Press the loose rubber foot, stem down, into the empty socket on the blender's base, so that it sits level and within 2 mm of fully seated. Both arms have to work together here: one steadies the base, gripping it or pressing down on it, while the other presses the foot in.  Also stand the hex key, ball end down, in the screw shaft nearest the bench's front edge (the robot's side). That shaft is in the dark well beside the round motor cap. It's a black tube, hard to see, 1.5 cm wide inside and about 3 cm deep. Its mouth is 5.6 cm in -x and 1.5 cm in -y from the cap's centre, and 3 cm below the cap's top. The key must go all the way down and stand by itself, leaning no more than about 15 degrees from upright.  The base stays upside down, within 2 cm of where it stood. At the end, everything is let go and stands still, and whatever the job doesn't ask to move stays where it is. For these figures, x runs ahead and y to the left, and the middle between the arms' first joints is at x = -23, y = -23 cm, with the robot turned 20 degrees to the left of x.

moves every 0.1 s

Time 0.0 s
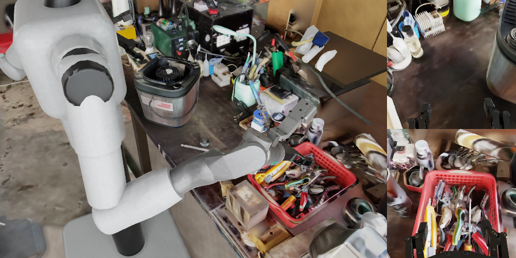C542 R571647391564557552564500423073e457639343 L447651541582558502502500400072e353622472

R497503505499499501500e500500500
R489513520497495503500e500500501
R477525540495489505500e500501503
R464535556493484507500e500502505
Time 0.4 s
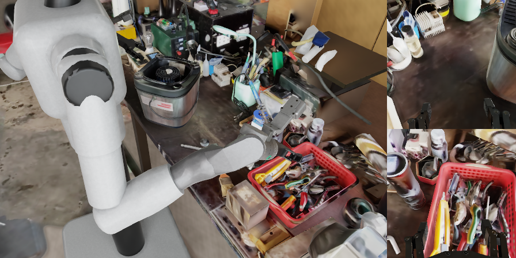C542 R565654402555563555571499430073e457639344 L447651541582558502502500400072e353622472

R451542566491481509500e500502506
R438544570490478509500e500502506
R429543569490477508500e500502506
R423541562489477507500e499502507
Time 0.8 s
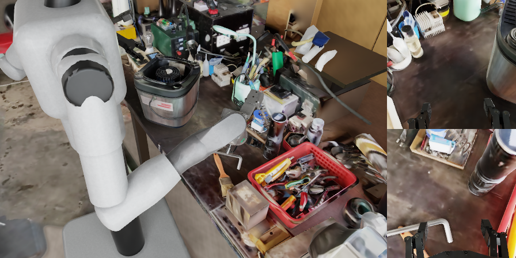C542 R540672428530577557589499455073e457640346 L447651541582558502502500400072e353622472

R422536553489477506500e500502507
R426530544491479505500e500502506
R436523533493482503500e500501505
R449516523495486502500e500501504
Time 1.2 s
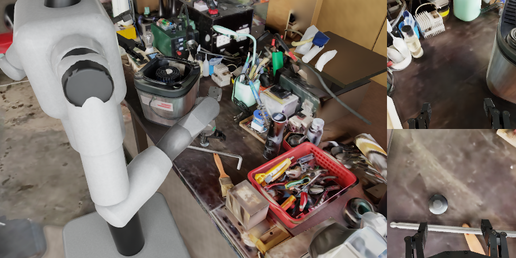C542 R512683444511585552598500481073e457640348 L447651541582558502502500400072e353622472

R469509513497492502500e500501503
R488504505498497501500e501500502
R498501501
hold
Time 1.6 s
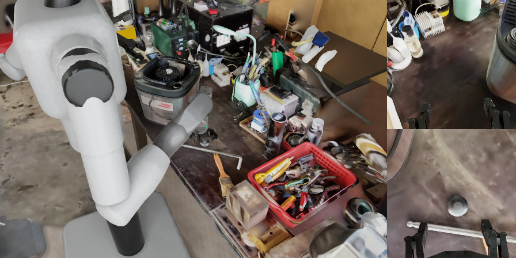C542 R507685446507586550599500486073e457641349 L447651541582558502502500400072e353622472

hold
hold
R502505503500500500483 L499496500
R504509506500500500483 L499493501
R505510507500500500489 L499491501e488485506
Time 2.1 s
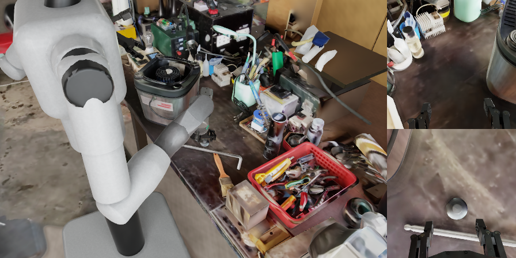C542 R508687447507586550599500486058e457641350 L447649542582558502502500400072e352622472

R505510507500500500489 L498492500500500500492e485481507
R504510508501500500491 L496496499500501502492
R503509507501500500494 L498496500500500501495
R503509506 L499495500
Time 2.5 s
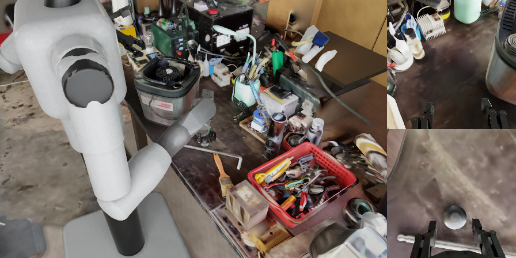C542 R509691450507586550599500486048e457642353 L446646542582558502502500400065e348617474

R504508505 L499496500e491487504
R502504503 L499497500e490485505
R502504503e496501508 L497498499501501501495
R502505504e496502509 L498495500501501500495
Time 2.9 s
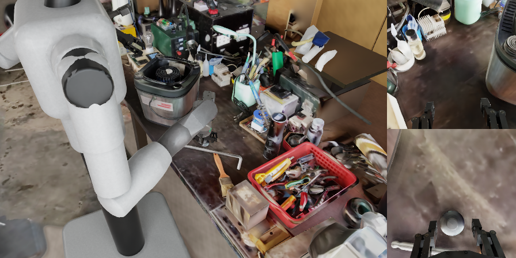C542 R510693452507586551599500486048e456642356 L446645542582558502502500400063e346613475

R500506504 L499494500
R501506503 L499495500e494490504
R501505503 L499496500e493488504
R501502502500500500471 L498497500
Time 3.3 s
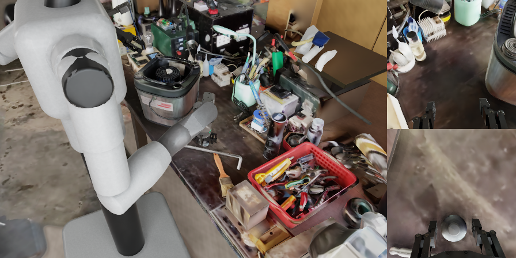C542 R510695453507586551599500486043e455642357 L445643542582557502502501400061e344610476

R501500501500500500471 L499496500
R501499500500500500481 L500495500
R500500500500500500486 L499495499
R500500500500500500486 L499495499e496492503
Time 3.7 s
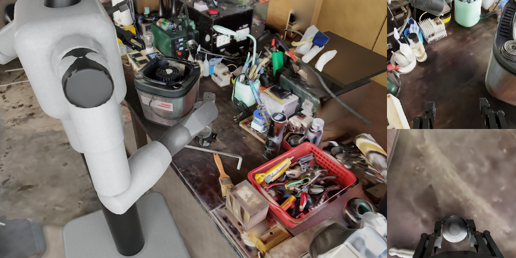C542 R510695453507586551599500486033e456642358 L445641542582557502502501400061e344610477

R500500500500500500486 L499496500e495491503
L499497500500500501492
L499496500500500500492
L499495500500500500495
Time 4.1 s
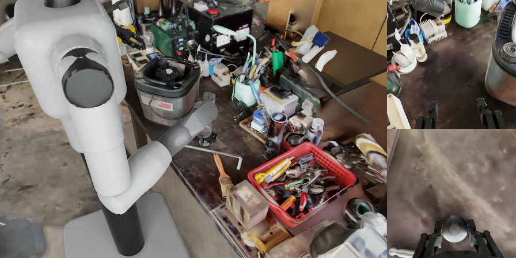C542 R510695453507586551599500486033e456642358 L445640543582558502502500400054e343607477

L499496500
L499496500
L500496499e496492503
L500498499e496492502
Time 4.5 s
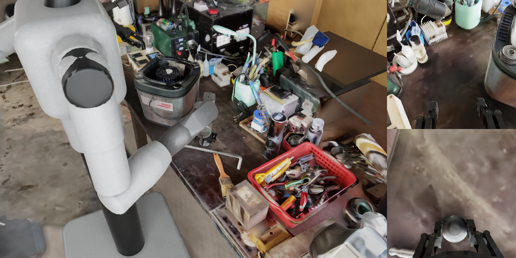C542 R510695453507586551599500486033e456642358 L445638543582557502502500400054e342606478

hold
hold
hold
R500489500
R500478500501500501490
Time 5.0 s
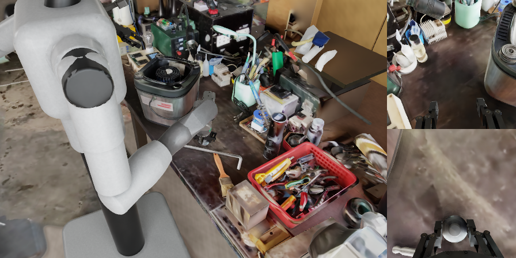C542 R510693453506586551599501486033e457642357 L444638542582558502502500400054e342605478

R504462503505500506490
R506453505509500512490
R511445508511501513490
R510443510511501513490
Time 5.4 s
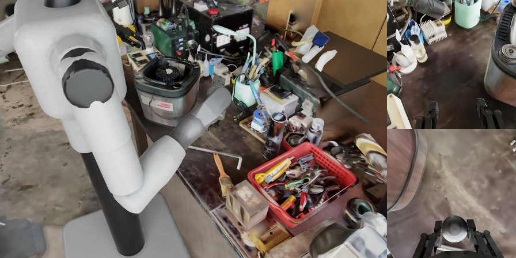C542 R510677455493580559597518487033e464641357 L444638542582558502502500400054e342605478

R507443512512500513490e534491498
R505446513512501514490e529492501
R503453512510501513490
R498454516516499513490
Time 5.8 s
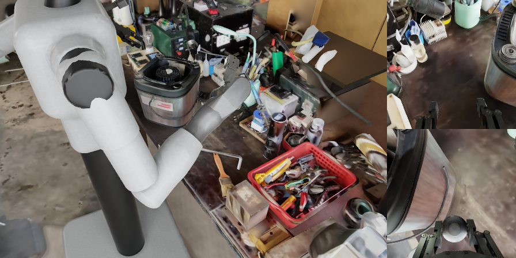C542 R510652461475562574590543494033e474639359 L444638542582558502502500400054e342605478

R499475508509500507490
R502493502
hold
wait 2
R499494500503500504490
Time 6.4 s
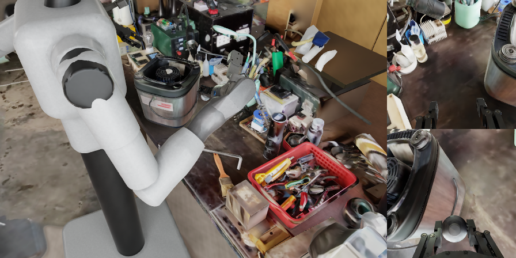C542 R510648463473556578588547497033e475639360 L444638542582558502502500400054e342605478

R499490500505500507490
R499484501507500511490
R497478503509500514490
R496476504510500515490
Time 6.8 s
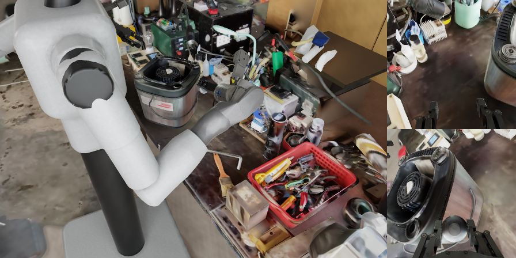C542 R508640464464541584579561505033e475639360 L444638542582558502502500400054e342605478

R494475506510500515490
R491477508509501515490
R489478509508501515490e513493476
R485483508507500515490e504497485
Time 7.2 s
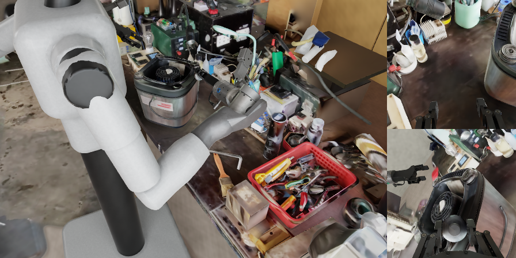C542 R504629468457518589564575516033e476638358 L444638542582558502502500400054e342605478

R483482510508500516490e491503500
R481485512509500515490
R480484513510499515490
R480484512511500516490
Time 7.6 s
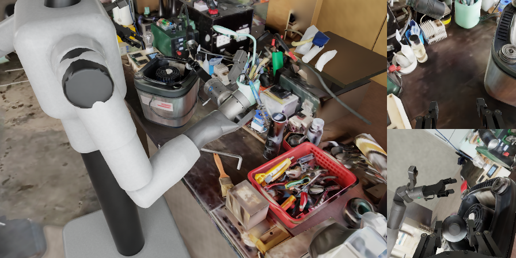C542 R496621472455496589547584527033e469640361 L444638542582558502502500400054e342605478

R480485512511500516490
R481487512511500516490e480504504
R482487511511500515490e484502500
R483492509509499514490
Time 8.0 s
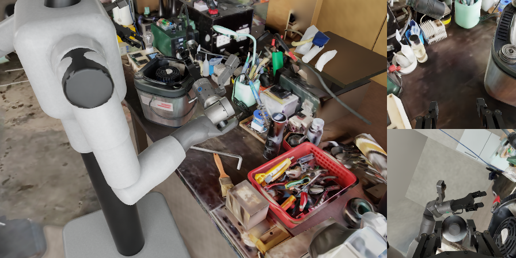C542 R489615477458472587528587541033e461642364 L444638542582558502502500400054e342605478

R485489508509500515490
R490488505508500513490
R494489503507500511490e497500496
R498492502506500508490e507500490
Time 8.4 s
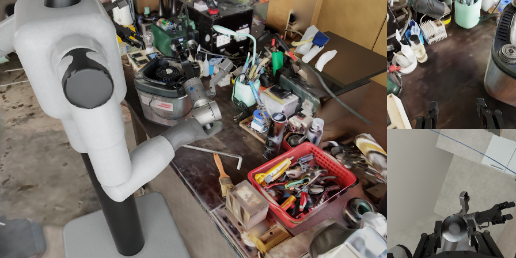C542 R486609479465454582513584552033e455643366 L444638542582558502502500400054e342605478

R497499501502499504490
R499499500
R499499500
hold
Re503500497
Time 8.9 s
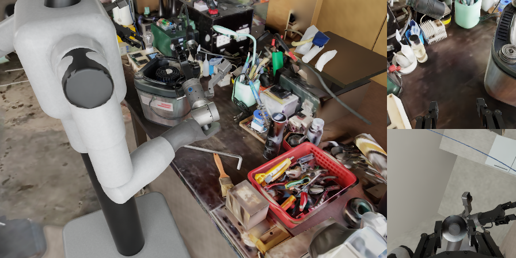C542 R486609479466452581510584553033e456643365 L444638542582558502502500400054e342605478

Re504500497
hold
hold
L504499498500501499500e501501502
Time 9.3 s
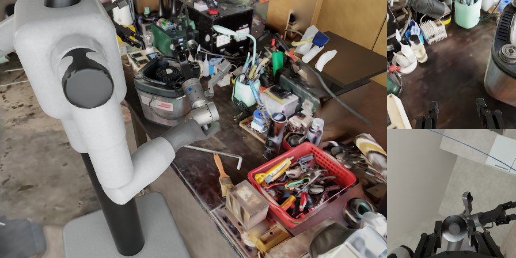C542 R485609479466453581510584553033e456643365 L445638542582558502502500400054e342606478

L513497492500505496500e503503505
L526493484500510491500e506507510
L537489476500515487500e509511515
L544486468501518483500e512513520
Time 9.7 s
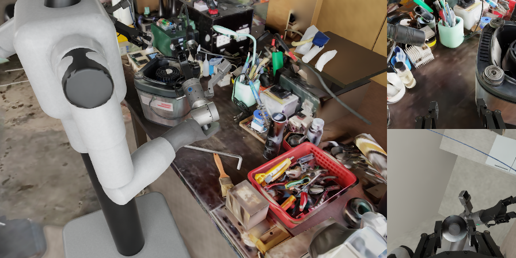C542 R485609479466453581510584553033e456643364 L456634534589545488485503401054e344608483

L547481461501521480500e514514523
L546477455501523479500e517514526
L542473451502524477500e519514528
L535472449502524476500e521512528
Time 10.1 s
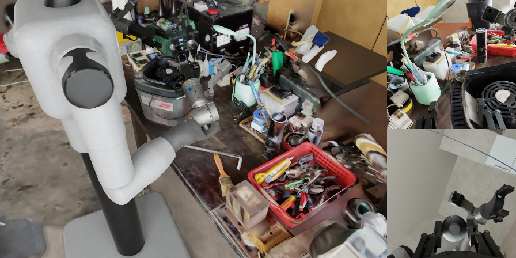C542 R485609479466453581510584553033e456643364 L474623515589516458456516412054e351613493

L527473449502523477500e522509529
L520474451502522477500e522507529
L513477455503521478500e523504528
L506481460503518480500e522502527
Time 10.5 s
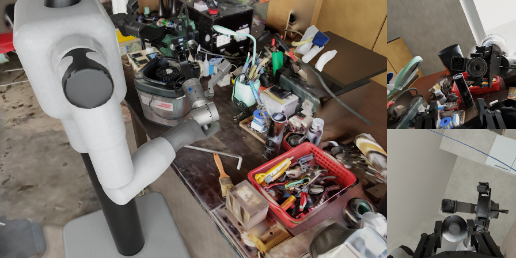C542 R485609479466453581510584553033e456643364 L481612495573491432440537430054e360615505

L501485465503516482500e519499524
L498489471503514484500e518498522
L497492478502511487500e516497518
L496496483502509490500e513497515
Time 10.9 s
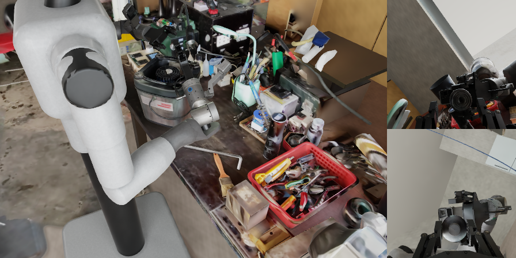C542 R485609479466453581510584553033e456643364 L480607484556479420438554443054e366614513

L496498489502506492500e510497511
L498499494501504495500e506498506
Le503500503
hold
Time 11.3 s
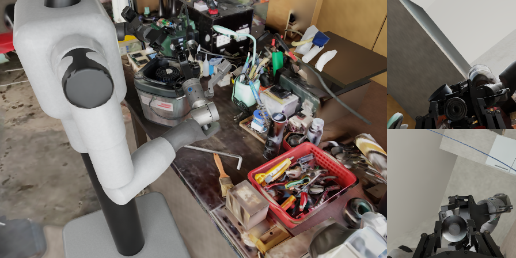C542 R485609479466453581510584553033e456643364 L479607481550476417439558446054e368614515

hold
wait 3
L502501500
L503501498
L504501497e501487511
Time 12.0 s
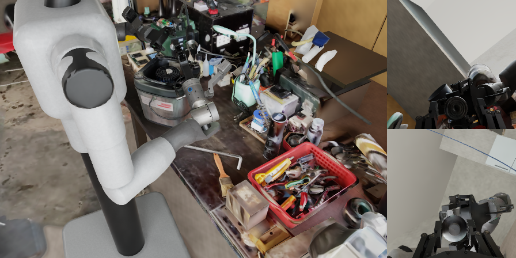C542 R485609479466453581510584553033e456643364 L480607481550476417439558446054e369614516

L504500498e501483514
L502502497501500501494
L503501497500500501494
L503501496
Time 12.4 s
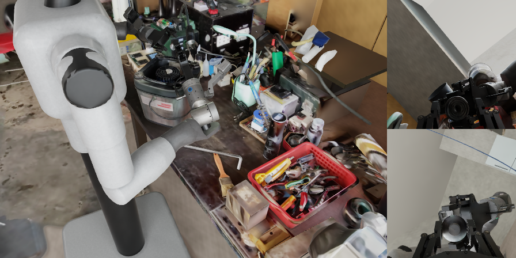C542 R485609479466453581510584553033e456643364 L481608480551477417439558446049e370610519

L504500497e503496505
L503500498e502494506
L502501498
L503502497
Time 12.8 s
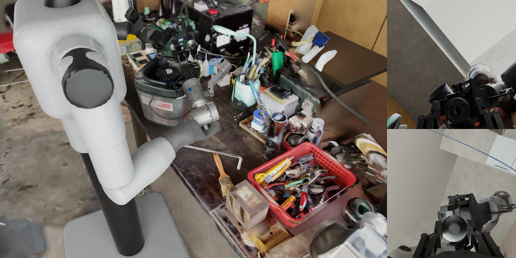C542 R485609479466453581510584553033e456643364 L482608479550477417438558447048e371609521

L504501497
L503501498
L502500500500499500469
L501500500500499500469
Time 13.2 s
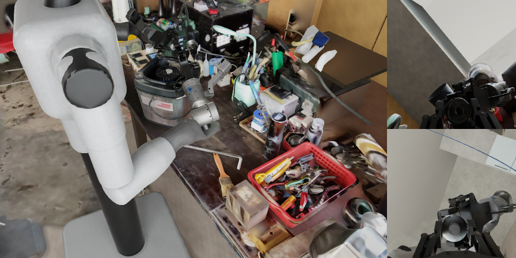C542 R485609479466453581510584553033e456643364 L483608479551477417439558446037e371610521

L500500500500500500481
L500500500500500500486
L500500500500500500486
L500500500500500500486
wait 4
R500501500500500500514
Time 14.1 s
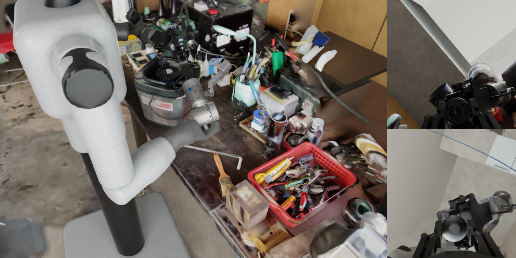C542 R485609479466453581510584553034e456643364 L483608479551477417439558447032e371610521

R500501500500500500513
R500500500500500500510
hold
hold
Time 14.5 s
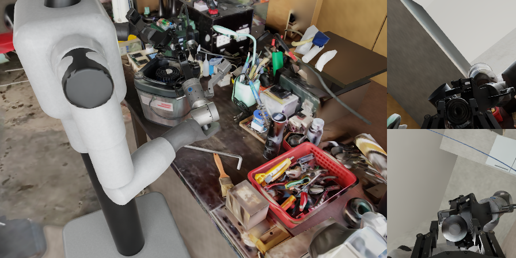C542 R485609479466453581510584553045e457643364 L483608479551477417439558447032e371610521

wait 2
R509503494500500500506
R518506487500500500506
R517508487500502494500
R510507490499504488500e525494477
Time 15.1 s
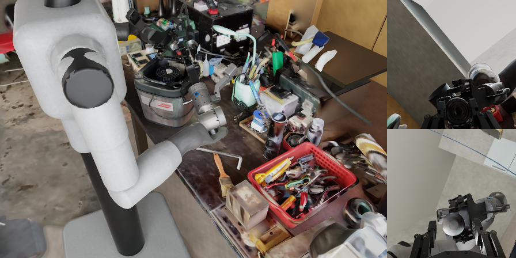C542 R491611475465454582516583553050e461642360 L483608479551477417439558447032e371610521

R500506491498505484490e521494474
R492507491498504481490
R485507492498504481487
R481508492498504482492
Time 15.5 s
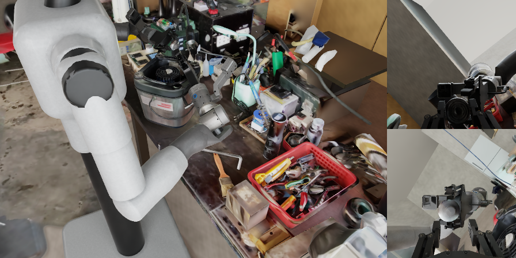C542 R488614472461465585538578550039e466640352 L483608479551477417439558447032e371610521

R476509492498503482489
R474510493498503482493
R472510493497503482489
R471511493497503483492
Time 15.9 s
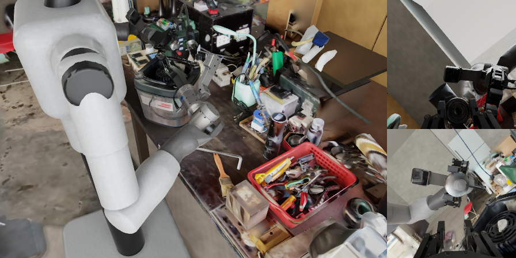C542 R477619469458481589563564543025e463638342 L483608479551477417439558447032e371610521

R471511493498502482489
R470512494497502482492
R472512496497502482490e488495485
R473511497497501483493e490495487
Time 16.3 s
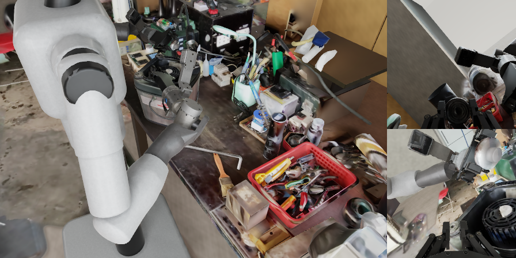C542 R466625467458497591580546538012e460636335 L483608479551477417439558447032e371610521

R476510500498501483494
R476511502498500482500
R478509506497500482500
R480508510497500482500
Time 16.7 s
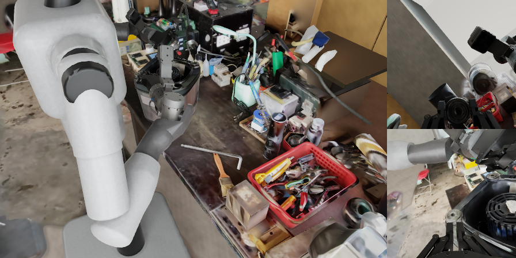C542 R458630469461513591590525535005e460635334 L483608479551477417439558447032e371610521

R482505516498499483500
R483503520499498483500
R486499523500498486500
R488498521500499489500
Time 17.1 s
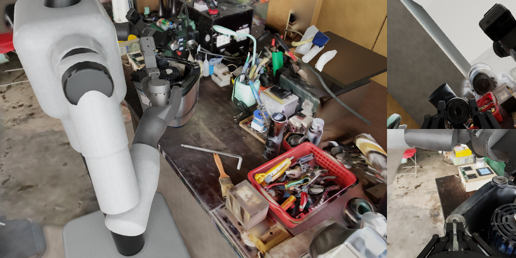C542 R452632477464524590593505536005e464637340 L483608479551477417439558447032e371610521

R494498513500499494500
R495499510
R496502512500500499500
R496502508
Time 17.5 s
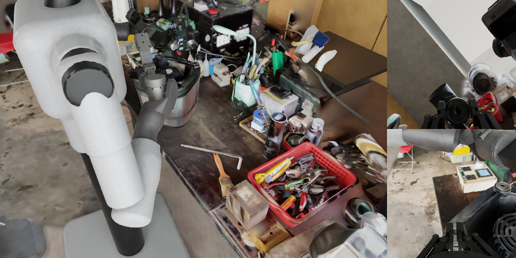C542 R450633481464526590593501537005e466638345 L483608479551477417439558447032e371610521

R497504505
R499507504
R499507504
R499504503
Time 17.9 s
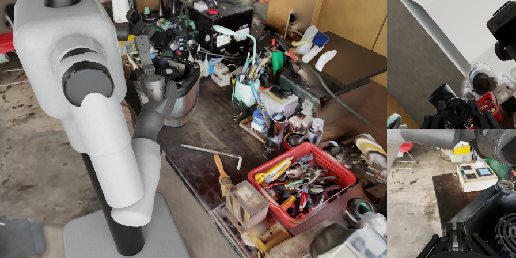C542 R450635482464526590593501537005e466639346 L483608479551477417439558447032e371610521

R499504502
R499505501
R499506501
R499506501
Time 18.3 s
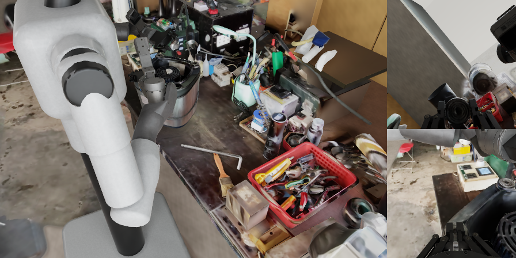C542 R449637483464525590593501537005e465639346 L483608479551477417439558447032e371610521

R500504500
R500502500
R500502500
R500502500
R500502500
R500502500
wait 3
L501500501500500501490e500498501
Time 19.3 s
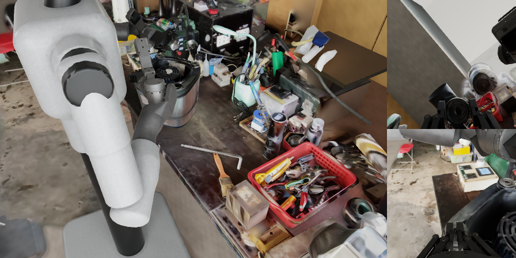C542 R449637483464525590593501537005e465639345 L483608479551477417439558447032e371609521

L502502504502500505490e499491505
L504504508505499510490e497481511
L505506510507499515490e497471515
L506509509509500519490e500464518
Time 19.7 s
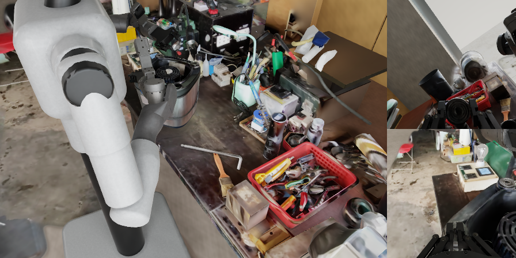C542 R449637483464525590593501537005e465639345 L485610482554492416430550450032e371601525

L507511508511500521490e503457520
L507512505513500522490e508451521
L506515501515500524490e513447520
L505518496517501525490e520447518
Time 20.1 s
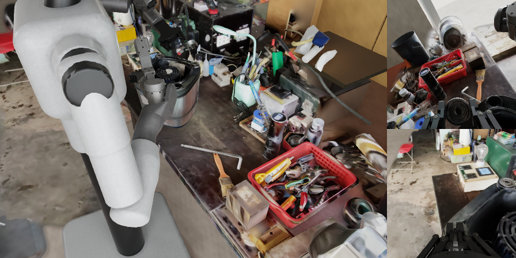C542 R449637483464525590593501537005e465639345 L489616485552527419416533457032e375582533

L503520490517502524490e527448516
L500522486518503523490e533451512
L497524482518504522490e537455509
L494523481517504519490e539461505
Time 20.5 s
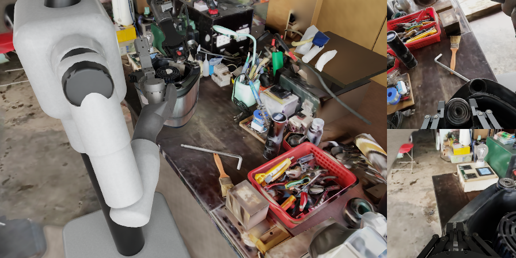C542 R449637483464525590593501537005e465639345 L489625480535561429407513465032e388563538

L492522481516504516490e538468502
L490520482514505514490e536474500
L490516483512505511490e532481499
L491512487509504508490e524487498
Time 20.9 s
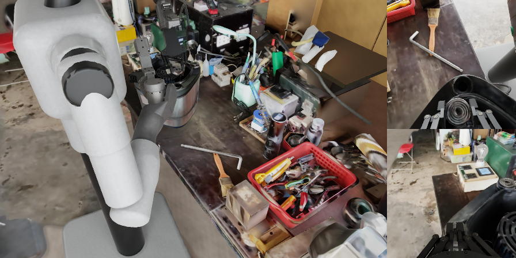C542 R449637483464525590593501537005e465639345 L486632474520578441404503471032e401553538

L494507491505502505490e515493498
L497503496e506497499
L499501498
hold
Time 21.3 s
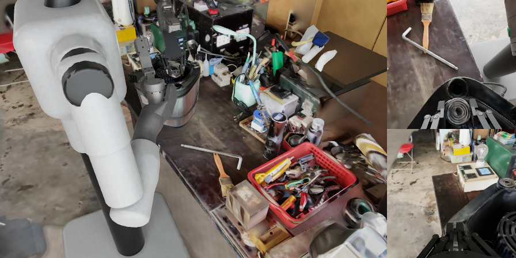C542 R449637483464525590593501537005e465639345 L485634472516581444404500473032e404551538

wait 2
R500503500
R500505500
R500505499
R500505499
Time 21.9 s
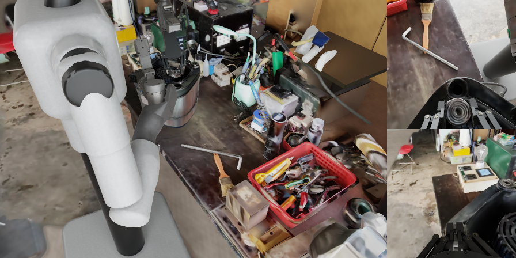C542 R449637483464524590593500537004e465639345 L485634472516581444404500473032e405551538

R500505499
R501504499
R501504499
R500505499
R500505499
R501504499
R501504499
R500505499
R500505499
R501504499
R501504499
R500505499 L500501495
R500505499 L501501491
R501504499 L501500493
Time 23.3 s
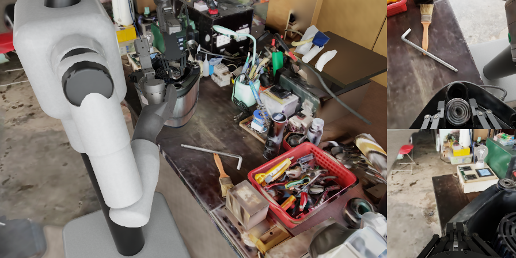C542 R449637483464524590593500537004e465639345 L485634470516581444404500472032e406551538

R501504499 L501501494e502511503
R500505499 L502501492e503513504
R500505499 L501500491
R501504499 L501501493
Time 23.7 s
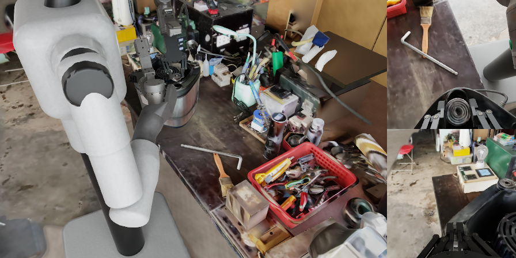C542 R449637483464524590593500537004e465639345 L486634468516581444404500472032e407554539

R501504499 L501502494
R500505499 L501503494e503509502
R500505499 L501502496e501511503
R501504499 L500503497
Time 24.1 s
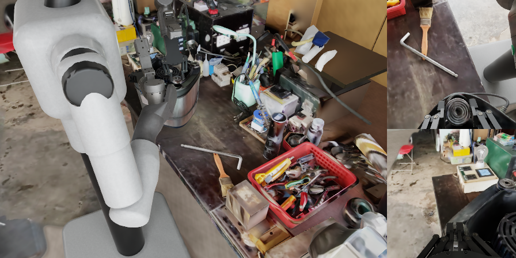C542 R449637483464524590593500537004e465639345 L486636466516581444404500472032e409556539

R501504499 L500503499
R500505499 L500504499
R500505499 L500504500
R501504499 L500504500e499511502
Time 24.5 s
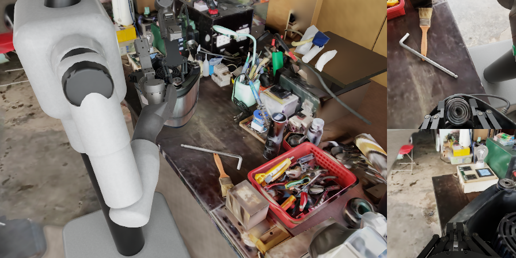C542 R449637483464524590593500537004e465639345 L486637465516581444404500473032e409557539

R501504499 L500505501e499512503
R500505499 L500505500
R501505499 L500505501
R501504499 L500505501
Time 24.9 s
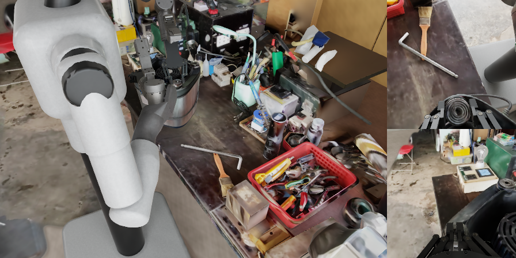C542 R449637483464524590593500537004e465639345 L486639465516581444404500473032e409560540

R500504499 L500505501
R501505499 L500506501e499508501
R501505499 L500506501e499509502
R500504499 L500503501
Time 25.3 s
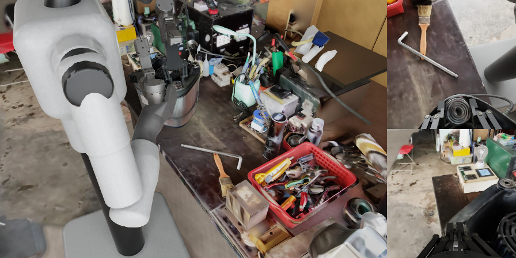C542 R449637483464524590593500537004e465639345 L486640465516581444404500473032e409562540

R500504499 L500502501
R501505499 L500502501
R501505499 L500502501
R500504499 L500502501
R500504499 L500502501
R501505499 L500502501
R501505499 L500502501
R500504499 L500502501
R500504499 L500502501
R501505499 L500502501
R501505499 L500502501
R500504499 L500502501
R500504499 L500503501
R501505499 L500505501
R501505499 L500505501
R500504499 L500504501
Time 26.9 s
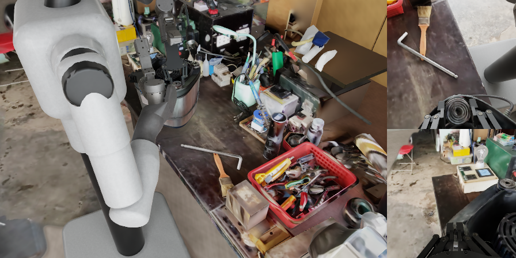C542 R449637483464524590593500537004e465639345 L486640465516581443404500473032e409562540

R500504499 L500504502
R500505499 L500504502
R500505499 L500504502
R500504499 L500504502
R500504499 L500504502
R500505499 L500504502
R500505499 L500504502
R500504499 L500504502
R500504499 L500504502
R500505499 L500504502
R500505499 L500504502
R500504499 L500503502500500500514
R500504499 L500501502500500500512
R501505499 L500495502500500500509
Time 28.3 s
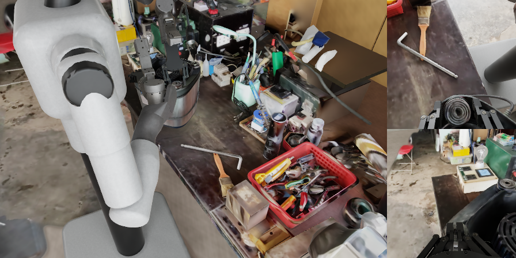C542 R449637483464524590593500537004e465639345 L486640465516581443404500473043e409562540

R501505499 L500490502
R500504499 L502486501
R500504498 L502485500
R501505498 L501490501
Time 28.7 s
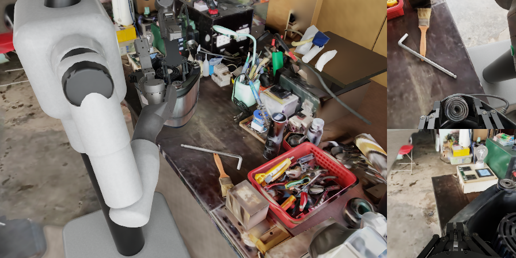C542 R449637483464524590593500537004e465639345 L486636465515581443404499473044e408561540

R501505499 L501496501
R500504499
R500504498
R501505498
R501505499
R500504499
R500504498
R501505498
R501505499
R500505499
R500504498
R501504498
R501505499 L501498502500499500500e497501500
R500505499 L501494508498496499500e487507501
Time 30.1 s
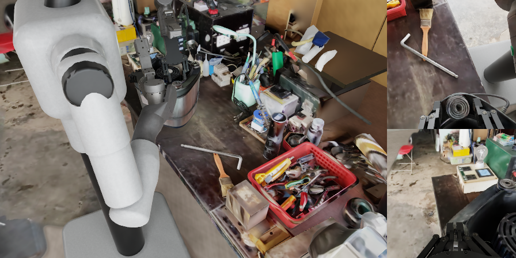C542 R449637483464524590593500537004e465639345 L486635466517581443404500472044e406562540

R500504498 L501490516495493498500e474513501
R501504498 L500488526493490498500e462519500
R501505499 L498486535492487497500e453522496
R500505499 L495485544493484497500e446523490
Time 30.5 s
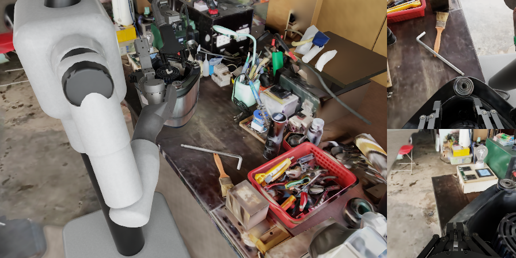C542 R449637483464524590593500537004e465639345 L485629477529574439409501458044e390569539

R500504498 L489487550494482497500e443521484
R501504498 L483490554495481498500e443517478
R501505499 L476492554497482499500e446513473
R500505499 L474493549498483499500e452510472
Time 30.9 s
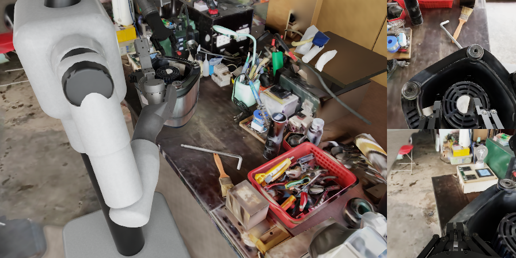C542 R449637483464524590593500537004e465639345 L477625498545570445422500437044e368576531

R500504498 L475495542499485499500e461506473
R501504498 L477498532500489500500e471503478
R501505499 L485499520500493501500e484501486
R500505499 L494500509500497500500e494500495
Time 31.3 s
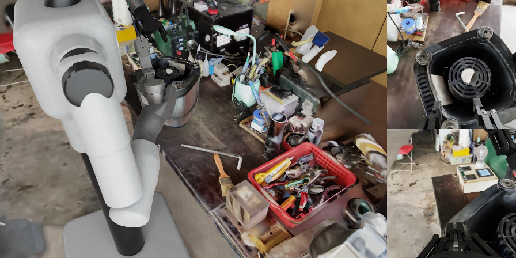C542 R449637483464524590593500537004e465639345 L470623509553570451431500427044e358577523

R500504498 L499501503
R501504498
R501505499
R500505499
R500504498
R501504498
R501505499
R500505499
R500504498
R501504498
R501505499
R500505499
R500504498
R501494498
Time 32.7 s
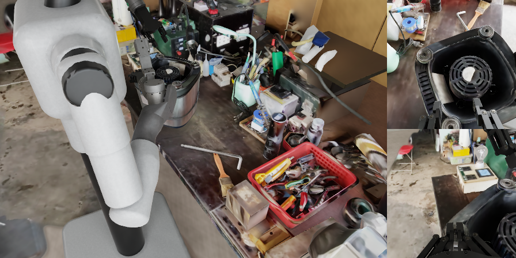C542 R449637483464525590593500537004e465639345 L470623510553570451432500427044e357577522

R501484497
R509482486497501505506
R517480477497502509506
R522486473497503510500
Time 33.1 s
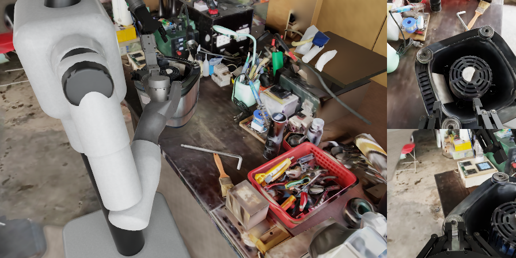C542 R453633477464527589593511535009e465637342 L470623510553570451432500427044e357577522

R524487476497504509506
R528490478495505509505
R529489479495505509500
R531491480495506509506
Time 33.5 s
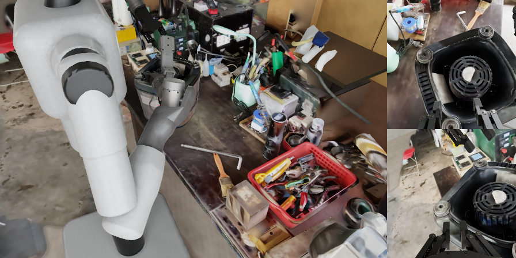C542 R464630467466530589592528527014e464635336 L470623510553570451432500427044e357577522

R532493481495507508505
R529494484495506507500
R529495484495507507505
R531497483494508508505
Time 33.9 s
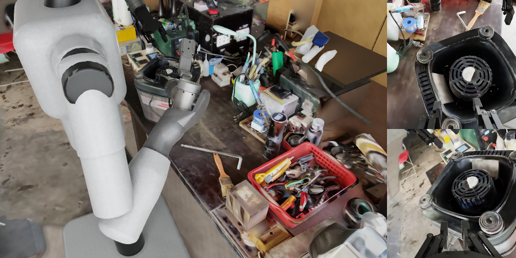C542 R476630460470535589590541514020e463635335 L470623510553570451432500427044e357577522

R527498486495507506500
R527499487495508506505
R529502486494509508505
R524501489496507506500e504499499
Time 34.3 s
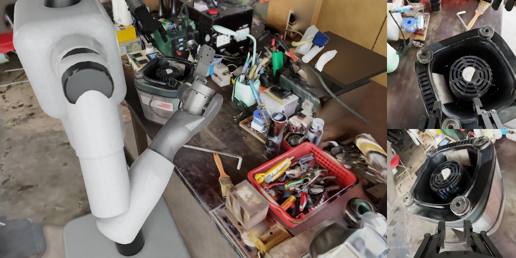C542 R487632454476541588586551500025e462635335 L470623510553570451432500427044e357577522

R524503489495508506500e513492489
R528508485492510507500
R520505489494507504500
R519506489494507504507e514487485
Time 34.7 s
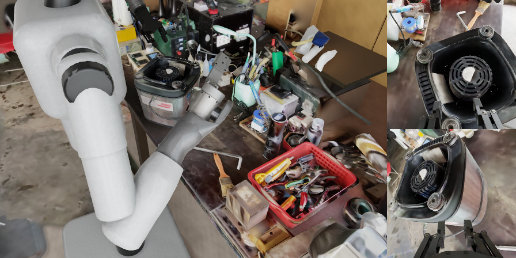C542 R496636449482547586579559484027e466632330 L470623510553570451432500427044e357577522

R524510486492510507507e515485484
R527516483490513507507
R525515484490513507500
R521514486491513508505e508492492
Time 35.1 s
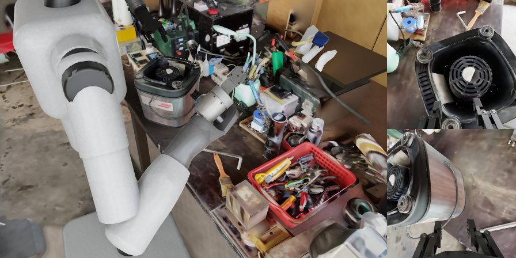C542 R506643443491558581567563462035e470628326 L470623510553570451432500427044e357577522

R521515487491513507500e514485486
R518517487491513507505
R516517488491513507500
R513517489491513508500e516483489
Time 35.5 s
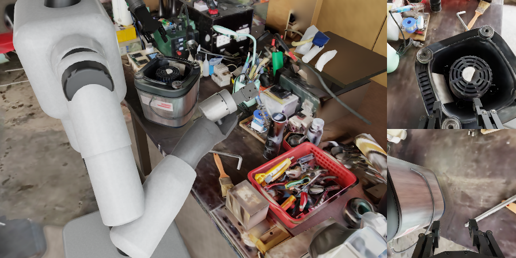C542 R513651437499569573549563441040e474624322 L470623510553570451432500427044e357577522

R512516490491513507500e517484491
R512517489491513506500
R509515492492513507500
R508515493492514508500
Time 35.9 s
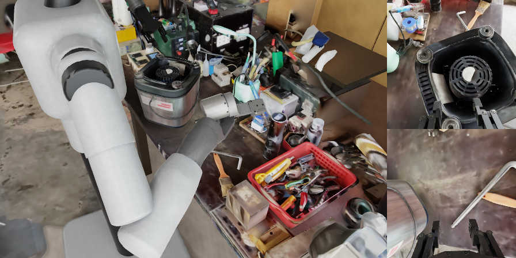C542 R519660431505579561529557423040e478621321 L470623510553570451432500427044e357577522

R507513496493514508500
R505512498493514507500
R504511499493514507500e512499507
R501504502498507505500e513493501
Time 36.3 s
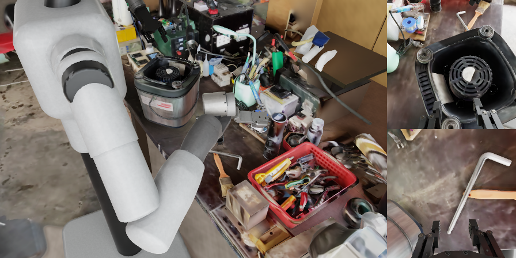C542 R521666430507586551507551414040e481622325 L470623510553570451432500427044e357577522

R503504499496507503500
R503507499495511505500
R500503504497508505500e511498505
R501502503497508504500e514494503
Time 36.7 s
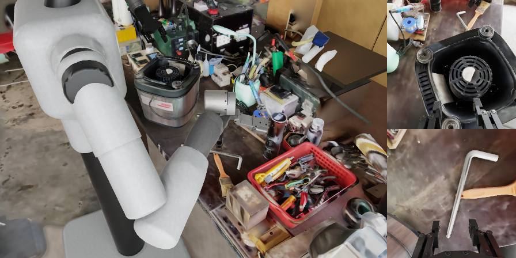C542 R522670428508590544493544411040e484622327 L470623510553570451432500427044e357577522

R503503501497509503500
R501503502497508504500
R500500504498505503500
R500500505498506503500e512495504
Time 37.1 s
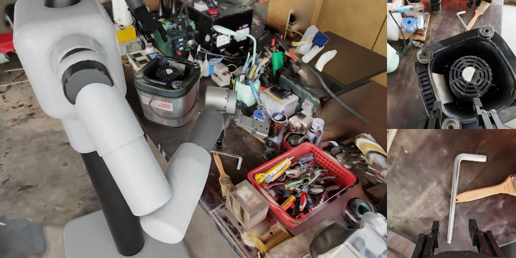C542 R522672428508592537481538410040e487622329 L470623510553570451432500427044e357577522

R499502504497509504500e514494505
R501500502498506502500
R500498504500504502500
R499499504499505503500
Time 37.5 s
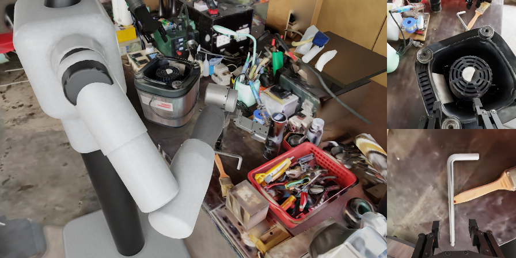C542 R523673428507594533470534411040e490621331 L470623510553570451432500427044e357577522

R499498504500503502500e509494502
R501497503
R500497502
R500497502
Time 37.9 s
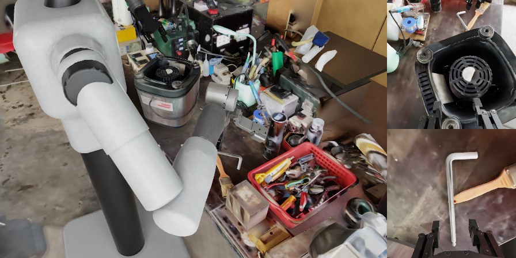C542 R523674428507594533469533411040e492620331 L470623510553570451432500427044e357577522

R500497503
R499497503
R500497502
R500498502
hold
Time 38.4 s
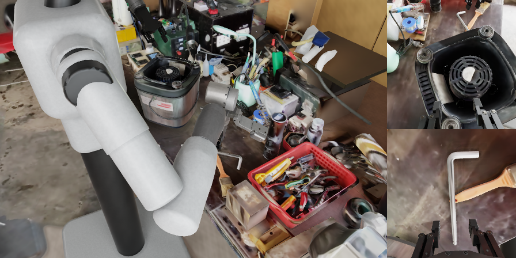C542 R523673429507594533469533411040e493619332 L470623510553570451432500427044e357577522

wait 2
R498500502496500500495
R495501504492500501495
R491510511489499500485
R489518517489499499488
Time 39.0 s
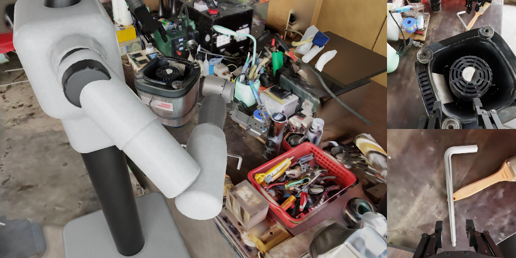C542 R519676432506597523467523408029e502614337 L470623510553570451432500427044e357577522

R490513514493498500492
R495518510496499500495
R496527509496500500500
R493525508497500501500
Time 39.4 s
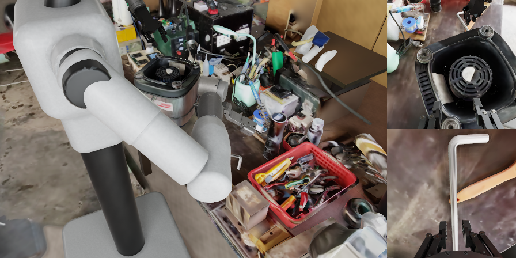C542 R517684437506598517468517407022e506614346 L470623510553570451432500427044e357577522

R495521505
R498520503
R497518502498500500500
R498515502
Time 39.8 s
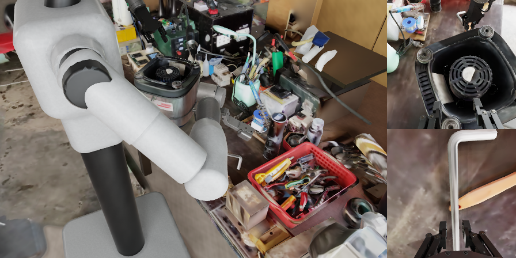C542 R516691438506599515468516407022e505617349 L470623510553570451432500427044e357577522

R498511502
R499509500
R499508501
R499508501e494507503
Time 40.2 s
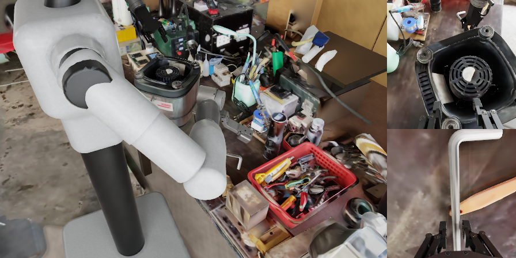C542 R516694439506599515468516407022e504618350 L470623510553570451432500427044e357577522

R499508500e494507503
R498508500
R499505500
R499503500499499500488
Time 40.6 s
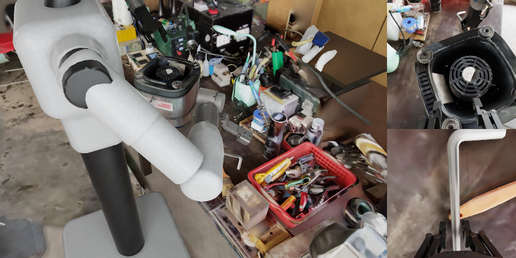C542 R516696439506599515468516407020e503619351 L470623510553570451432500427044e357577522

R500503500499499500488
R499502500499500500484
R500501500500500500490
R500501500500500500491
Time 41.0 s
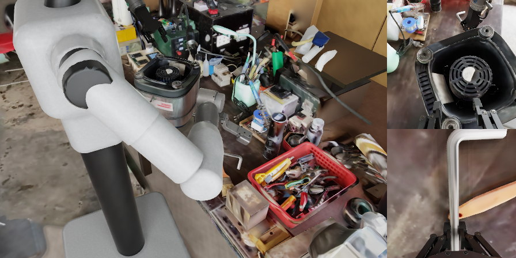C542 R516697439506599514468515406011e503619351 L470623510553570451432500427044e357577522

R500501500500500500491
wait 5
R500489499
R500478499
R502472502503495498491
R503473503506490495491
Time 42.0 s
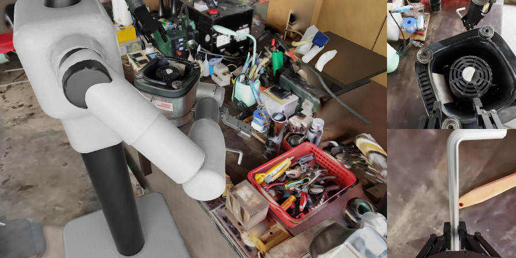C542 R516690439506598516473518405011e504617349 L470623510553570451432500427044e357577522

R502475501508487493491
R501476500509486493491
R500476499510485493491
R501476499510485492491
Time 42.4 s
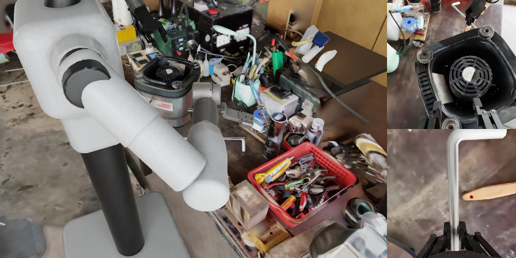C542 R516680440511594532496532405011e504612339 L470623510553570451432500427044e357577522

R500475499509486492491
R499474500510486493491
R499472501511486493491
R500472499510486492491
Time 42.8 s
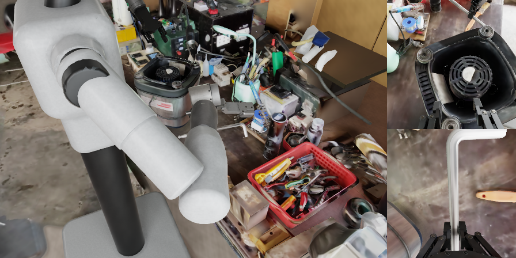C542 R515670440512587548519545413011e502606328 L470623510553570451432500427044e357577522

R498472501510486492491e490487477
R497471501511487493491e489488478
R495470502511487493491
R495470502510487493491
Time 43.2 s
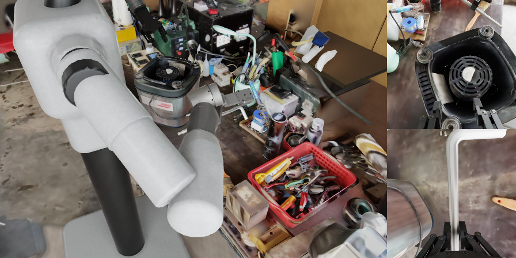C542 R513659442509577563541555427011e499600320 L470623510553570451432500427044e357577522

R494469504511487493491
R494468504512487492491
R492468505512487492491
R490469506511487493491
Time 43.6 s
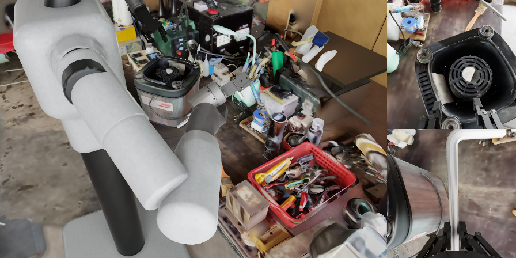C542 R510646444503564577559561447011e496593314 L470623510553570451432500427044e357577522

R489468508511488493491
R488467510512488492491
R485467512512488492491
R484467513512488492491
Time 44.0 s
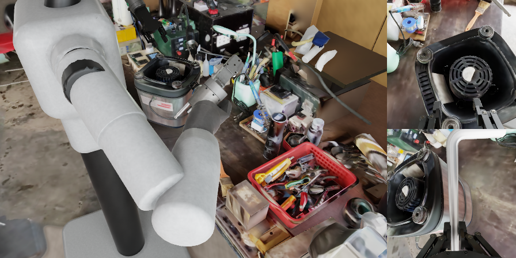C542 R504633448494550586574561470011e495591312 L470623510553570451432500427044e357577522

R482466515513488491491
R481467516513488491491
R477467519513488492491
R475467521513489492491
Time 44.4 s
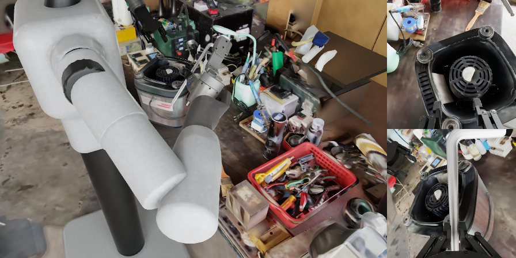C542 R496621455484536592584554494011e497593314 L470623510553570451432500427044e357577522

R472468523513489491491e506520515
R470469525514488491491e508523520
R470473524513489493491
R474478522511491493491
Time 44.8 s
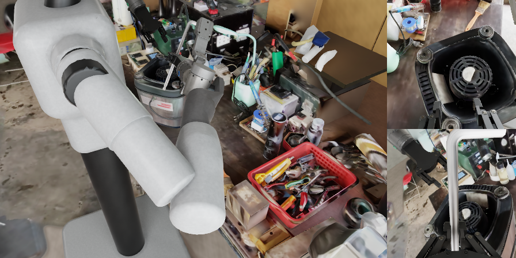C542 R485611464473522594589542516011e500601322 L470623510553570451432500427044e357577522

R478482518508493494491
R477484519509494493491
R475484521510493492491
R475486519508493494491
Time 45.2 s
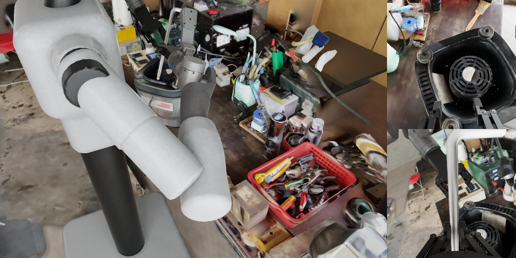C542 R475605472466514593591530529011e503607331 L470623510553570451432500427044e357577522

R475488520509493493491
R473490522510493491491
R476492519508494493491
R476496519509494491491e501515527
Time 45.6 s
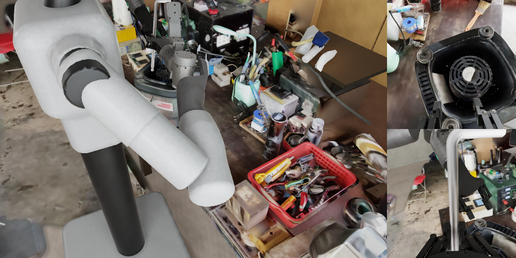C542 R466603481460507591591514539011e506612341 L470623510553570451432500427044e357577522

R474500522510493488491e500516531
R480500515506495494491
R487506509506496493491
R490513509509496489491
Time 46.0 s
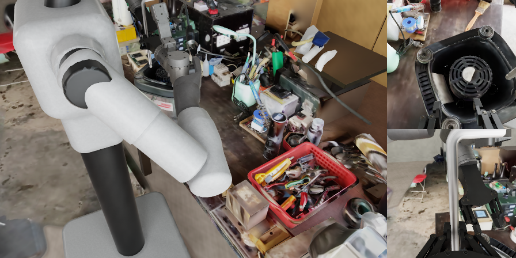C542 R459605486454503589589496546011e505616349 L470623510553570451432500427044e357577522

R492518506505497493491
R496517502
R498514500
R499511499
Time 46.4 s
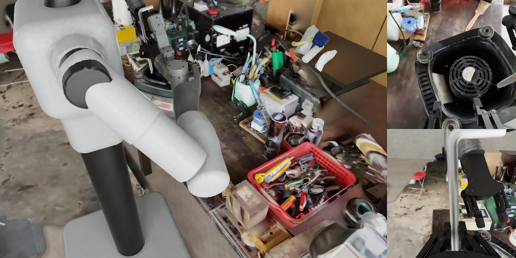C542 R458613487453503588588492547011e505617350 L470623510553570451432500427044e357577522

R499507499
R499505500
R499505500
R499504500
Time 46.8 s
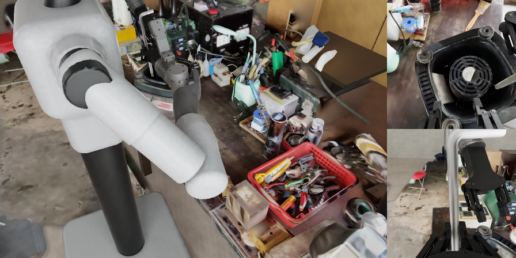C542 R458616488453503588588492547011e504618350 L470623510553570451432500427044e357577522

R499504499
R499504499
R499503500
hold
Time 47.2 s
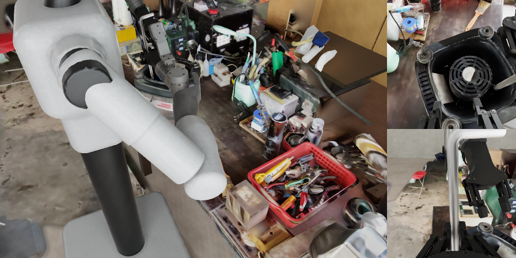C542 R458618487453504588588492547011e503618350 L470623510553570451432500427044e357577522

R499498500
R498497500
R498497500
R499497500
R499498500
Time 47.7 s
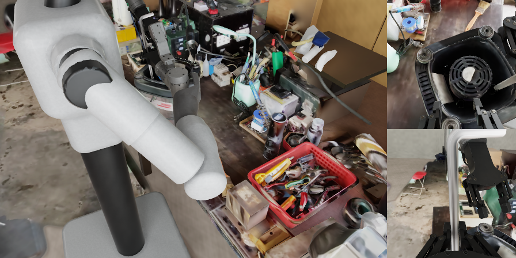C542 R458618487453503588588492547011e503618350 L470623510553570451432500427044e357577522

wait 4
R501502499
R502504498
R503508498
R503510498
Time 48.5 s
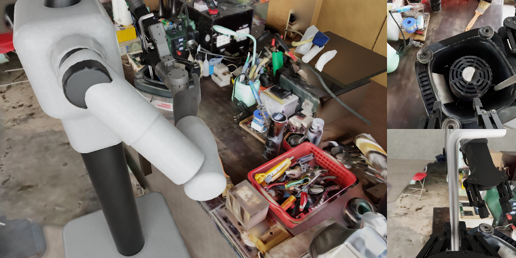C542 R458618487452502588587491548011e503619349 L470623510553570451432500427044e357577522

R502512499
R501513499
R501515500
R501514500
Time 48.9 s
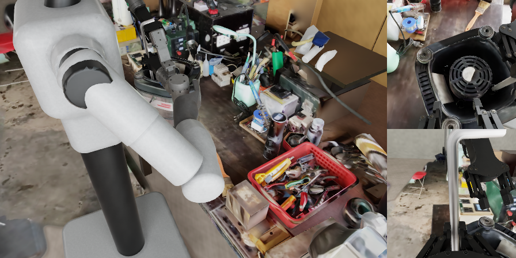C542 R459623487453503588588491547011e502619349 L470623510553570451432500427044e357577522

R500509500
R499508499
R500508500
R500510500
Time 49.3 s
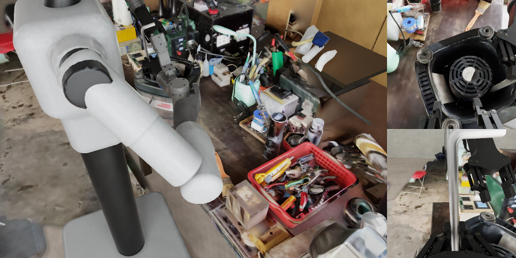C542 R459626487453503588588491547011e502620349 L470623510553570451432500427044e357577522

R500506500
R500506500
R500507500
R500508499
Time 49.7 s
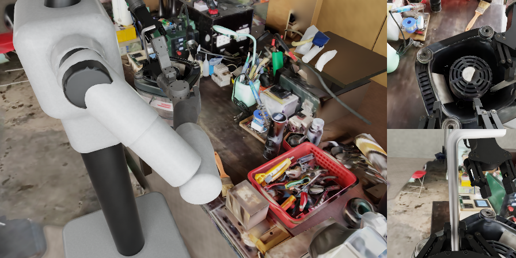C542 R459628487453503588588491547011e501621349 L470623510553570451432500427044e357577522

R500506499
R499504500
R499503500
R499502499
R499502499
R499503499
R499502499
R500502499
R500502499
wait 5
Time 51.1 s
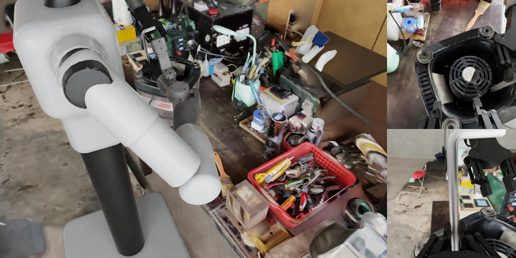C542 R459629487453502588588491547011e501621349 L470623510553570451432500427044e357577522

R500501500500500500521
R500501500500500500521
R501500501501501500517
R503498502
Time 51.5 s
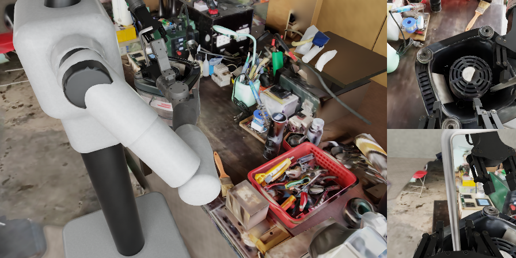C542 R458630486452503588587492548030e501621349 L470623510553570451432500427044e357577522

R502498501
R501498501
hold
R505498492
R509498483
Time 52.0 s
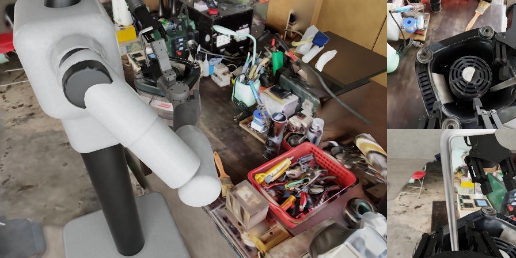C542 R459629485453502588588491547030e501620347 L470623510553570451432500427044e357577522

R513496475499500500510
R513493474499500500510
R512493479500500499507
R510487482500500500509
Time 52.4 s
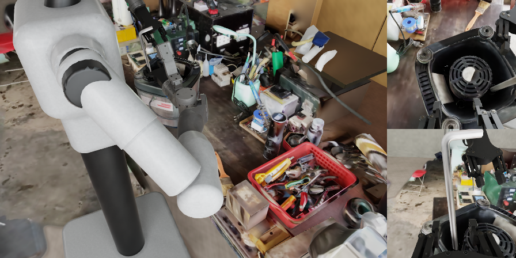C542 R464626475453503588588492547041e501615338 L470623510553570451432500427044e357577522

R509480482500500500508
R506480488501500499508
R503482495501500500505
R500490498
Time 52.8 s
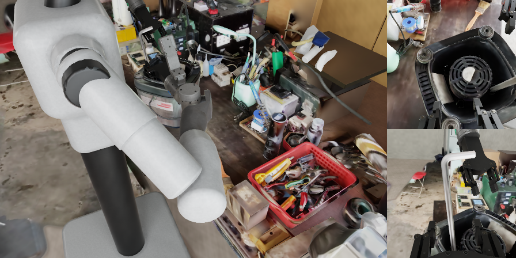C542 R466619471453502588588491547050e502611333 L470623510553570451432500427044e357577522

R500497499
hold
hold
hold
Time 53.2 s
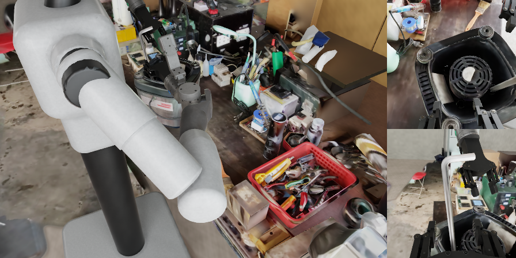C542 R466619471453502588588491547050e502611333 L470623510553570451432500427044e357577522

hold
hold
hold
hold
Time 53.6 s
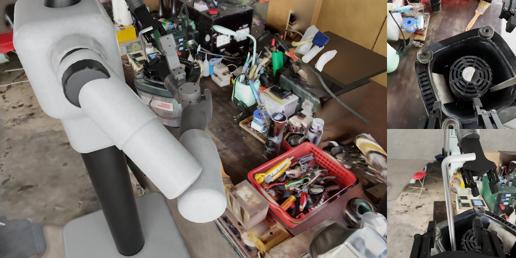C542 R466619471453502588588491547050e502611333 L470623510553570451432500427044e357577522

hold
hold
hold
hold
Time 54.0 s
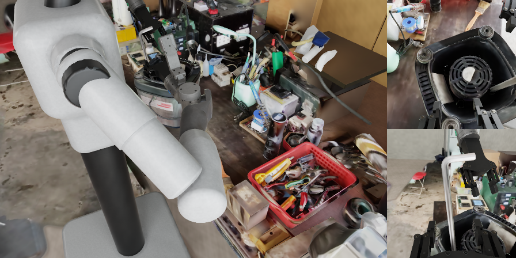C542 R466619471453502588588491547050e502611333 L470623510553570451432500427044e357577522

done
